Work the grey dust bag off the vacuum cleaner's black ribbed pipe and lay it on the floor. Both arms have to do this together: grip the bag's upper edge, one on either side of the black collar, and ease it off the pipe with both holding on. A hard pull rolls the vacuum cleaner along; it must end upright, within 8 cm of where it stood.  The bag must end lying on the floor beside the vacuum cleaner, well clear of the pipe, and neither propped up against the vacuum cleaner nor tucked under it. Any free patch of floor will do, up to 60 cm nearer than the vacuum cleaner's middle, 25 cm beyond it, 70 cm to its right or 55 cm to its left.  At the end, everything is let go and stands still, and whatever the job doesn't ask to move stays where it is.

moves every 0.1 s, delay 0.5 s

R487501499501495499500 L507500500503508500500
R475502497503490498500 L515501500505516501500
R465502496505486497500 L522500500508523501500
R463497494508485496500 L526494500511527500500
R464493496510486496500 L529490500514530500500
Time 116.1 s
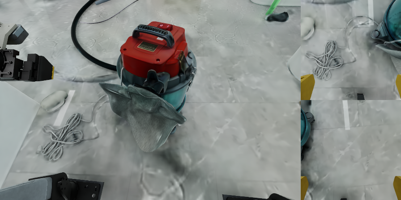C558 R599566301506587548599499489093 L420569317502590544600500496093

R466494497510486496500 L530489500515531500500
R467496499509487496500 L531491500514532500500
R468497499509487496500 L532491501514532500500
R467496500509488497500 L532491501514532499500
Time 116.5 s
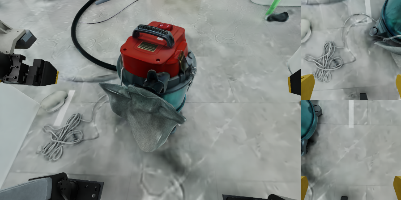C558 R589569299499587548600499503093 L424572316508589544598500482093

R468495499509488497500 L532492500514532499500
R467495500510489497500 L532491499515532499500
R468495500510489497500 L532490498515532499500
R468495500510489498495 L532490498515532499495
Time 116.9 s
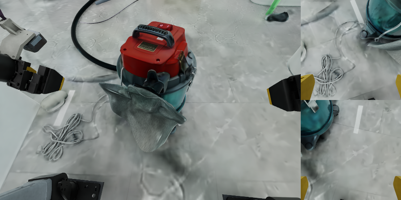C558 R577569297493585552598496520093 L430572316518586548592503460093

R468494501510489498495 L532490497515532499495
R468494501511489498500 L533491497515533498500
R467494501511489499500 L533492496514533498500
R467494501511489499500 L532492496514532498500
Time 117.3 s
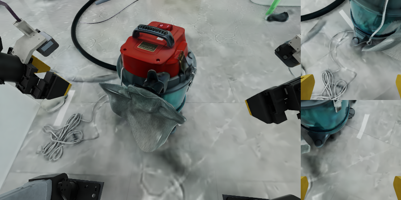C558 R562571295484583554591491540093 L438573317533582548575508435093

R467493502511489500500 L532495497513532498500
R466493503510489500500 L532497498512532498500
R465494503510489499500 L532499498511532498500
R463496504510488498500 L531498498511532498500
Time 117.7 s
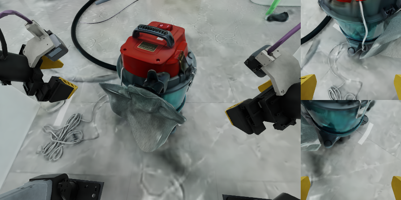C558 R550572293477581554583486555089 L445572316545577545555516418089

R462498504509487498500 L531495497511532498500
R476498506508492499500 L523492497509524497500
R478497506508492499500 L522490495509522497500
R478496506508492499500 L520490492507521496500
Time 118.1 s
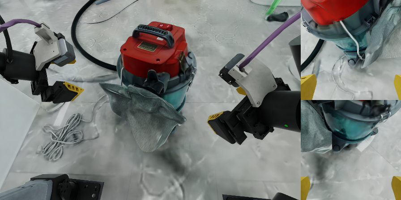C558 R539572291469577555573482566089 L452572316556573538530525408089

R475496504508491499500 L522491491506521496500
R481497505506494499500 L517493492503516496500
R485496506506495499500 L515494491502514497500
R487495506506496500500 L514493491502513497500
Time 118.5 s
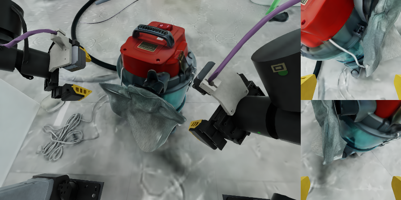C558 R530573290464576554565478573089 L458573317563572530508533406089

R486494505506495500500 L514492490502513496500
R486493504506495500500 L514494490501512496500
R486494504506496500500 L513494490500511496500
R486493505506496501500 L513493490500511496500
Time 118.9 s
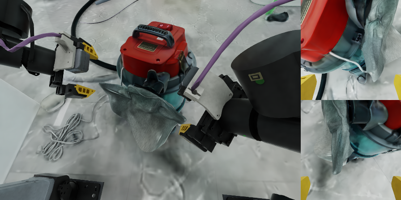C558 R524574289461575553558476578089 L462573318567570525494539408089

R487492505506496501500 L512493490500511496500
R489492506506497501500 L511494490499510497500
R491492505505498501500 L509494490498508497500
R494491505505499502500 L508494490497506496500
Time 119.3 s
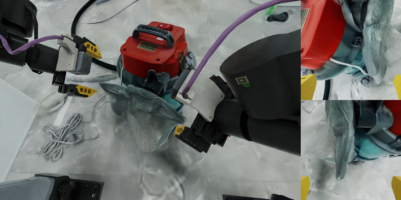C558 R520575289459575552554474580089 L464573318568569522486542410089

R495491505505499502500 L507494490497504496500
R495491505505499502500 L507494490497504496500
R496491505505500502500 L507494490497504496500
R497492504504500501500 L506495492498503496500
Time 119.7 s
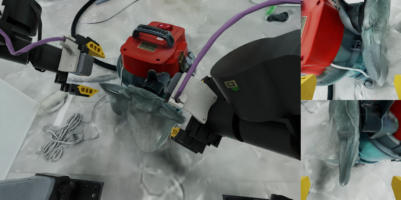C558 R518575289458575551551473582089 L465572318569569519480544412089

R498494503 L504496495498502497500
R499495502 L502498497
R499496502
R499497501
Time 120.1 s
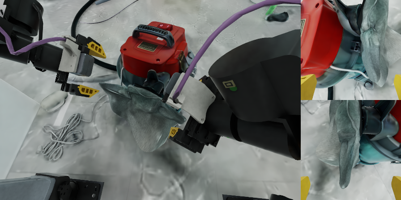C558 R517574289457574552550471581089 L466572317571569517479543412089

R499497501
R499498500
hold
hold
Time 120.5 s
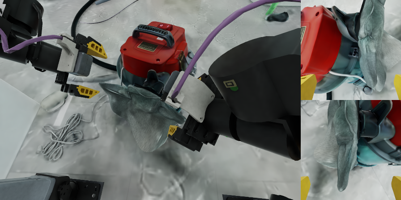C558 R517573290457572554551470581089 L467571315573567515479543412089

hold
hold
R501515501496501500492 L502516500495501504492
R501530502493501500492 L505531500489502508492
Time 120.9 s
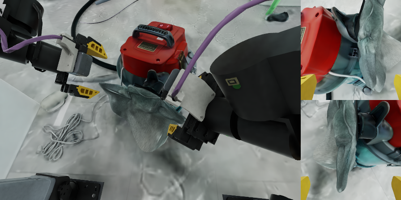C558 R517572290456572555551469581089 L467571315573567515479542412089

R501535501492501500500 L505534500488502509500
R498543504490501500500 L507539499486501510500
R493539506490501501500 L507537496487500511500
R491537508490502502500 L508537495487499511500
R493529504491501503500 L503531496489498509500
R494524503493501503493 L502527499492496507493
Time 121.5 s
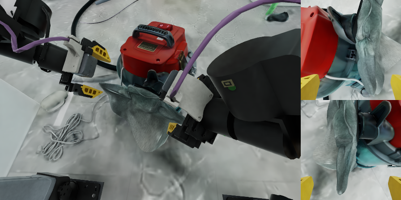C558 R517577291458573554551470581081 L470576316571570507474536410081

R495521503495501503493 L502523500496496505493
R495520502495501503500 L503520501497496504500
R497521501495501502500 L502517503499497503500
R498519501495501502500 L502515504500496503500
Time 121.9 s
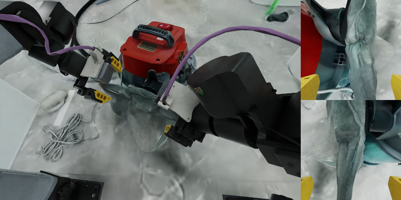C558 R515585293460577550551473582081 L474583315567574498469526409081

R499516500495501502492 L501514504500497503492
R500516500494501501492 L500512503500497503492
R501515498494501501485 L498509503501497502485
R502514497494501501488 L497509503500497502489
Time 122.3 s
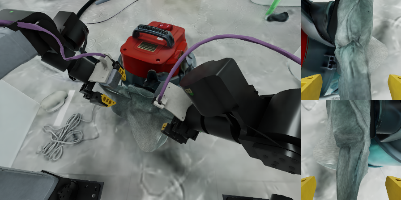C558 R513589295459576549552475582075 L476588313565576494469519407075

R502512497495501501494 L497508502500497502494
R503512496495501501500 L497507502500497502500
R503512496495501501500 L497506502500498502500
R503511496495500501500 L498503501
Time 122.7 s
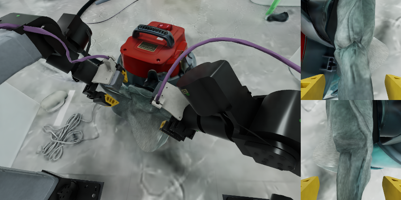C558 R512590296458576550552475582062 L477590313564576494469519407062

R501506497497500501460 L499500501501499501460
R500502498498500501460 L499499500501499501460
R498502497499499500460 L500499498500500500464
R498502497499499500460 L500500496500501500468
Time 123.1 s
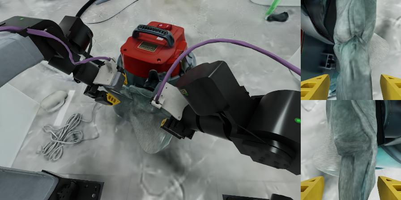C558 R512592296458577548552477582056 L476592314564577495470518406056

R498502497499499500460 L500500496500501500469
R499502497 L500500496500501500469
R500497497 L499495497
R501493497 L498491497
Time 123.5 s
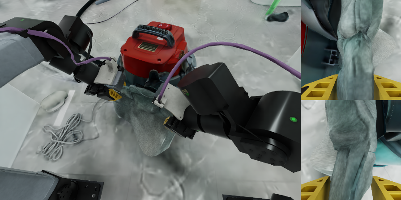C558 R513593296459578548554478582041 L476592315563577497472520406032

R500494497 L498492497
R500496497 L499494498
R501496497 L499494498
R501496497 L499494498
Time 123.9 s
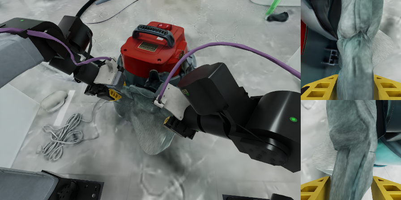C558 R513593296459578548554478582041 L476592315563577498472520406032

R501496497 L499494498
R501496497 L499494498
R501496497 L499494498
R501496497 L499494498
R501496498 L500495499
R502496499 L501495501
R502496500 L502495502
R503497501 L502495504
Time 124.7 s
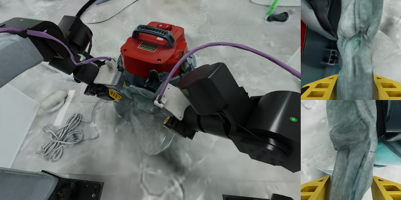C558 R513593296458578547554479582041 L476592315563578497472519406032

R503497501 L503496505502500498490
R503498502 L503497505502500498490
R503499502 L503497505502500498490
R503499502 L503498505
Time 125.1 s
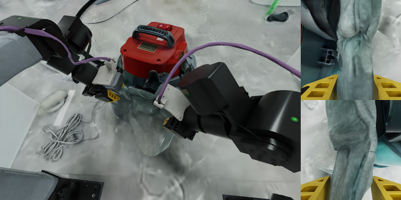C558 R513593295457578546553480583041 L475591313562579495471517406032

R502499502 L502498504
R502499501 L502499503
R502499501 L502499503
L503499503
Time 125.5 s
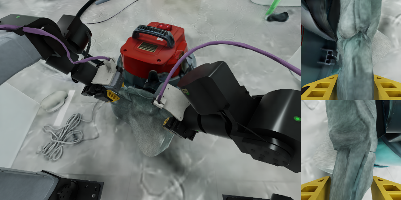C558 R513592295457578546553480583040 L475591313562578495471517406032

L502499503
L502499503
L502499502
L502499502
L502499502
L501500502
hold
R499500499 L500500499
R499501498 L499500498
R498501496 L498500495
R497501493 L496500492
R495501490 L494501487
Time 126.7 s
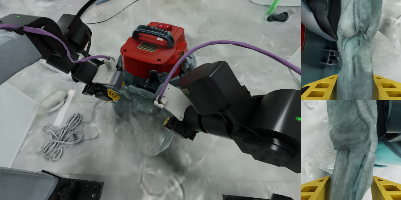C558 R513592295458578546553480583040 L476590314563578495471518406032

R493502487 L492502482
R491502484 L489502476
R490502483 L486501472
R489502483499500503490 L485501471
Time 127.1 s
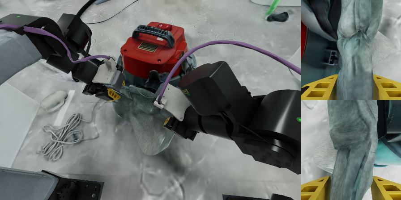C558 R513592294459578547552478582040 L476590314563577496471519406032

R489503484498501503490 L485502472498499503490
R490504485498501503490 L486503474498500503490
R492504489498501504490 L488504478497500503490
R493504490498501504490 L488504478497500503490
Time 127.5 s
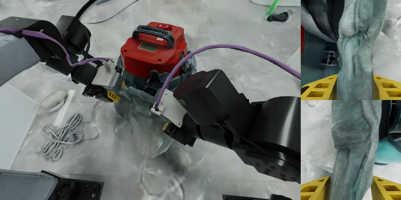C558 R512591290460579547551477583040 L475590312564576496471520407032

R493504490498501504490 L488504477497500503490
R491504488497500504490 L487504476497499503490
R491504488497500504490 L486504476497499503490
R491504488497500504490 L487503476497499503490
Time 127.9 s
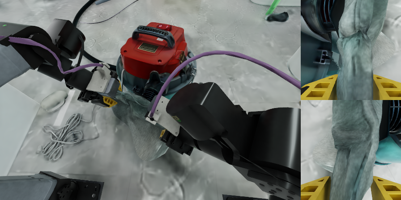C558 R510591287461578548552476582040 L474590308565576497471522407032

R493504491497501504490 L488504479497500503490
R495504495498502504490 L490504483497500503490
R496504497498502504490 L491504485497500503490
R495505497497501504490 L491505486497499503490
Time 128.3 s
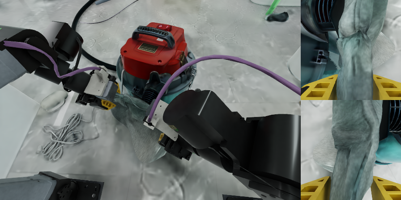C558 R509591285460578548551476582040 L473590306565576497471522407032

R494505496497501504490 L491505486497499503490
R494506496497501504490 L491506486497499503490
R494505497497501503490 L492505488497499503490
R495504498498500503490 L494504492498500503490
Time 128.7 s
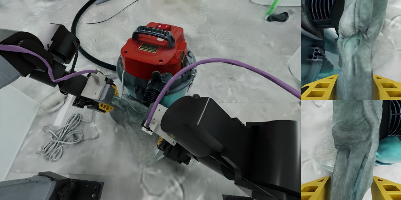C558 R509591283460578548551476582040 L472589304565576497470522407032

R496504499 L496503496498500503490
R497504498 L497503498
R498502498 L498503499
R498501499 L499502499
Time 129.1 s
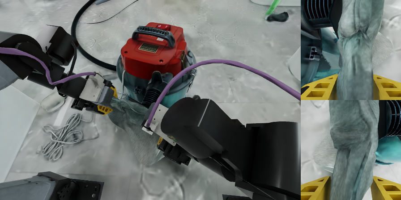C558 R508591282460578548553477582040 L471590302565576497471521407032

hold
hold
hold
hold
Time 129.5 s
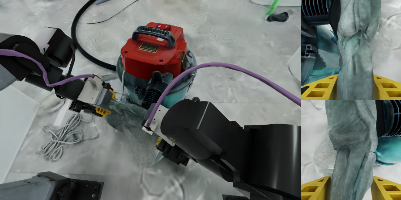C558 R508592282458577548554479582040 L470590301563577496471519406032

hold
hold
R505501490498496499490 L504503487499497500490
R510502480497493500490 L507505472497493500490
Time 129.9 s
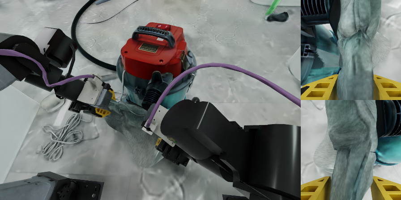C558 R507592282458578547553479582040 L470590301563577496471519406032

R515502474496491500490 L509505464496491501490
R524501475496489501490 L519502467497488501490
R531502478495487501490 L527503476496485500490
R534505480494487500490 L532506483496483500490
R535504480492487501490 L533505486495481500490
R534504476491487501490 L532504488494480501490
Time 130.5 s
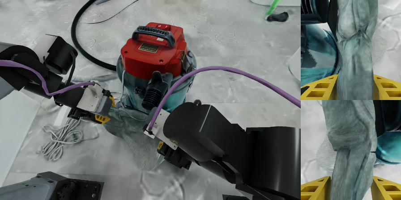C558 R510593278456579543550482585040 L470592292562578494473514405032

R533504474490487501490 L530504488494480502490
R531503469487488501490 L528504486492480503490
R529503465484488501490 L525505482489480504490
R524503466484489501490 L520506485489481504490
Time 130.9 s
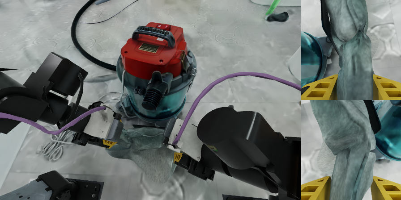C558 R519595273451580533540487591040 L479594278562578492479507403032

R519503462481490502490 L515507482486482505490
R515503458477491502490 L512508478483483506490
R511502453474492502490 L508507472479485506490
R509500450472492503490 L506507468477487506490
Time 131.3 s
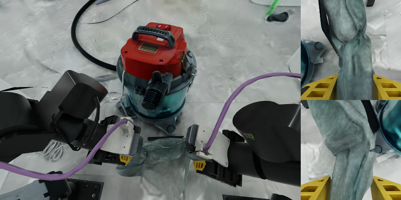C558 R529595267446582520532497595040 L489594268561578489487497401032

R505497446473494503490 L503504464478489506490
R503494444475495503490 L501501459479491505490
R501493448478497502490 L499500461482492504490
R499493447480499501490 L497501461484492504490
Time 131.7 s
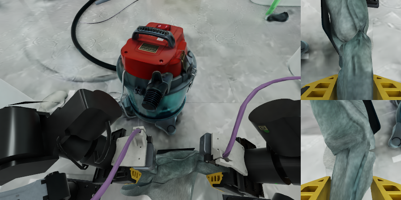C558 R534596258444583502525515596040 L493594258560578482497480402032

R498495449482501500490 L497502461486492504490
R497497450483503500490 L497503460488493504490
R496504455484505499490 L496509463488493505490
R494511460484508497490 L495515466489492505490
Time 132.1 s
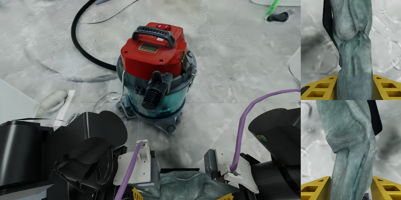C558 R534595245442579481517535592040 L493594246558575470502461408032

R493516466485510495490 L495519469490491505490
R494526475483511494490 L495528475488492505490
R495535482481512494490 L496536481486492505490
R497537487482510494490 L498538487486493505490
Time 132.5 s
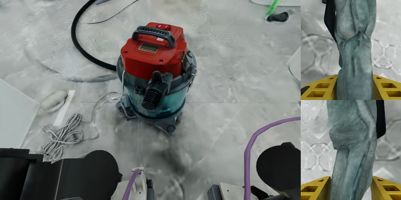C558 R533593229441574468510546588040 L491593232557572460502450413032

R500533499485507496490 L502533499488496503490
R503529510487503498490 L504527510489498501490
R505528519489502498490 L505527519491499500490
R507528521492497500490 L506528524494501499490
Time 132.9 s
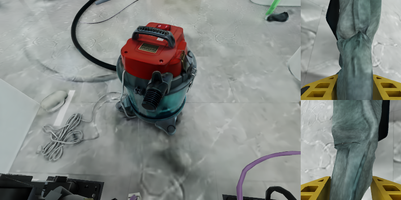C558 R530601217440568458510559580040 L488601221556568453507439421032

R507528520494494501490 L506528525496503498490
R508526520496493503490 L506526525497505496490
R508526520497492504490 L507526525497506495490
R508527520497491504490 L506527525497506494490
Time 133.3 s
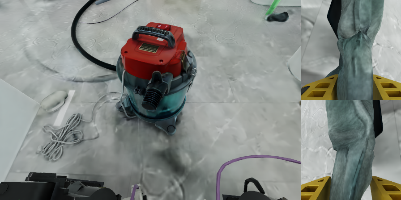C558 R529612221437565457521567571040 L488613224556565449515431429032

R507528520497492504490 L506528524497506494490
R506529519498492505490 L505530524498506494490
R507529519498493504490 L506531525498505494490
R506528520498494503490 L505532526499504495490
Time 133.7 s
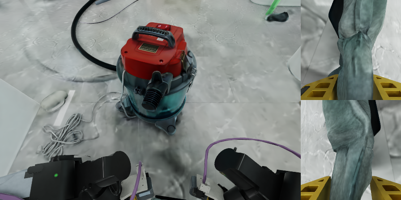C558 R530621230438564454524571566040 L489621233556564448519429432032

R506530521498494503490 L506533527499503496490
R506531521498495502490 L506533527498503496490
R506531521497495502490 L506533526498503497490
R506531521496496502490 L506534527498503497490
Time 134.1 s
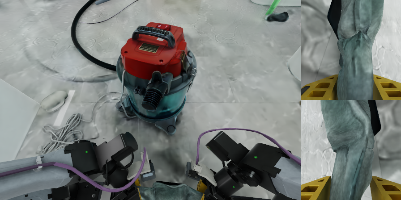C558 R531631239438560449521575563040 L489631241555560442517424437032

R506532522496496502490 L505534526497503497490
R506530520496496501490 L506533525497503496490
R505519512496496501490 L505523518498503496490
R504514507495496501490 L504518513497502496490
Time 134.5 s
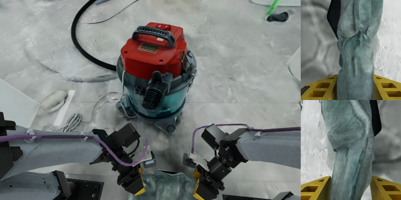C558 R532644248438556446519579559040 L490643251555557439516421441031

R504512504494497501490 L504515510496502497490
R504512503492497500490 L504517510494501498490
R504509500491497500490 L504515508494501498490
R504505498491497500490 L504512506494500499490
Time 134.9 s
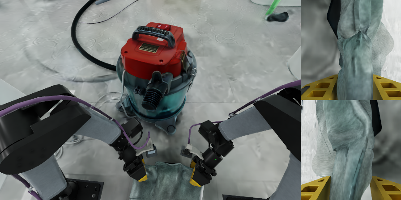C558 R533655257437554444518580557040 L491654259555555437515419443031

R504502495491498500490 L503509503494500499490
R504500494490498500490 L503508503493500499490
R504502494491498500490 L504508503494500499490
R504503495491498500490 L504508503494500499490
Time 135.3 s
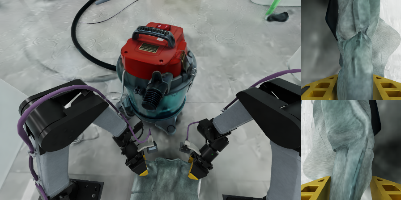C558 R533661261437553443516580557040 L491659263555553435513418444031

R504503495492498499490 L504507502494499498490
R504502495493499499490 L504506502495499498490
R504501494493499498490 L504503500496499498490
R504501493494499498490 L504501499496499498490
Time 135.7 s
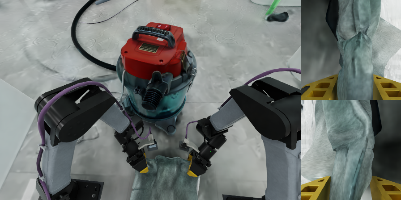C558 R533662263437551441515582555040 L491661265554552434513417446031

R504501494494499498490 L504501499496499498490
R504501493494499498490 L504501499496499498490
R504501494494499498490 L504501499496499498490
R504500493494499498490 L504501499497499497490
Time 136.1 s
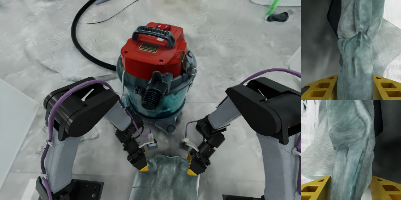C558 R533663263437549440514584553040 L491663266554551433514416447031

R503500494495499498490 L504499499497499497490
R503499494496499499490 L503498499498499498490
R503499495496499499490 L503498500
R503499495497499499490 L503498500
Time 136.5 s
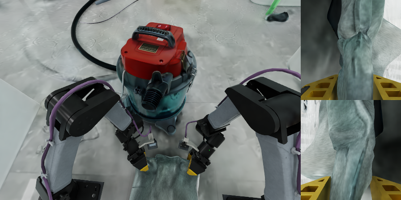C558 R533663263437548439514584552040 L491664266554551433514416448031

R502499495497499499490 L503498501
R502499495497499499521 L502499501500500499529
R502499495497499499521 L502499501500500499529
R502499495498499499519 L502500501500500500525
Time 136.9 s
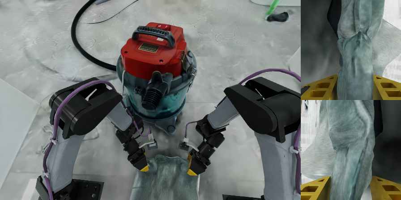C558 R533664263437548438514585551040 L491664265555549432514415450031

R502497496 L494503496500501504500
R501497497 L491505494499501506500
R501497498 L491505494499501506500
R514498499503500499500 L478505497502501506500
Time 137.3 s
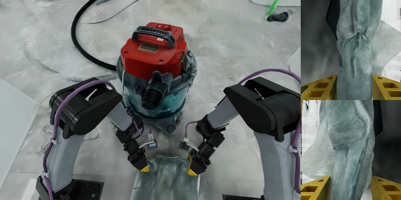C558 R534664263438547438514585550059 L494663267558546432510414450059

R527499500506500499500 L466505500505501505500
R540498502512499498507 L455502505510501504508
R546496504517498498507 L451497511515500502508
R533495505516496498500 L465494509514502501500
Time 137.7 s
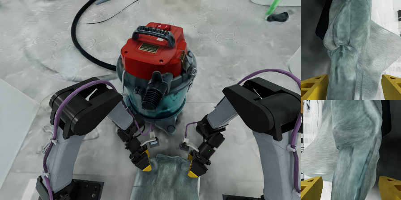C558 R534664262438546437515586549059 L495662267559545433509414450059

R530488507520495498510 L471484511518504500509
R531482506522494497510 L470477513521504500509
R530467510527495497517 L470462513524503500517
R528457513528497496513 L472453516526502500512
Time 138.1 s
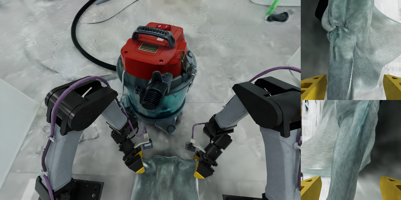C558 R543663262436550442518584552066 L483664267558550436513417446067

R518468508520496496507 L482466510518503501506
R510483502510496497500 L487483502508502503500
R505498495501497498500 L488498494499501505500
R504501494 L489501492497500505500
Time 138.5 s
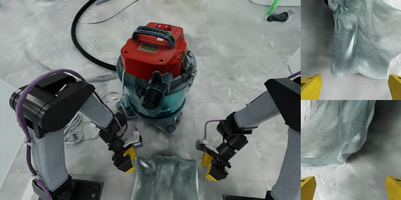C558 R552657263437561452518572568081 L475658270559561447510429430081

R504502496 L491501494498500505500
R503502496 L492500495498500504500
R503502497 L493500497499500503500
R502501499 L496499499
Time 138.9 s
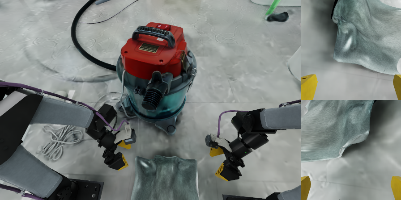C558 R556649266439570462517558580087 L473649274560568457507443418087

L498499500
hold
L501498501
L501498502
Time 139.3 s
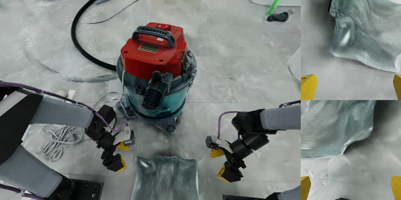C558 R556649265440570461517559579087 L471650273558569456508441419087

L501499502
hold
hold
hold
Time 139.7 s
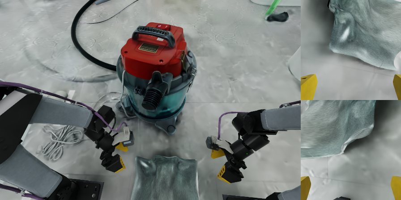C558 R557649265440570461517559579087 L470650273557569455509441420087

hold
hold
hold
hold
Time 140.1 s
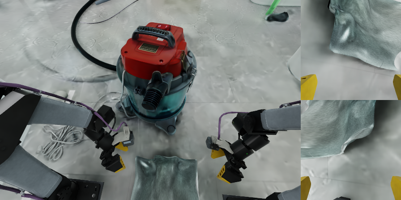C558 R557649265440570461517559579087 L471650273557569456509441420087

hold
hold
hold
hold
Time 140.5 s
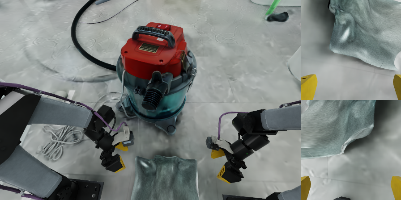C558 R557649265440570461517559579087 L471650273557569456509441420087

hold
hold
hold
hold
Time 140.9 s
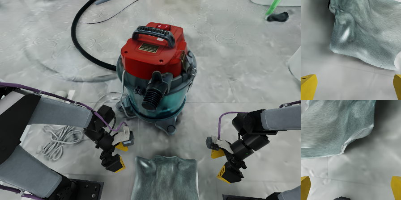C558 R557649265440570461517559579087 L471650273557569456509441420087

done
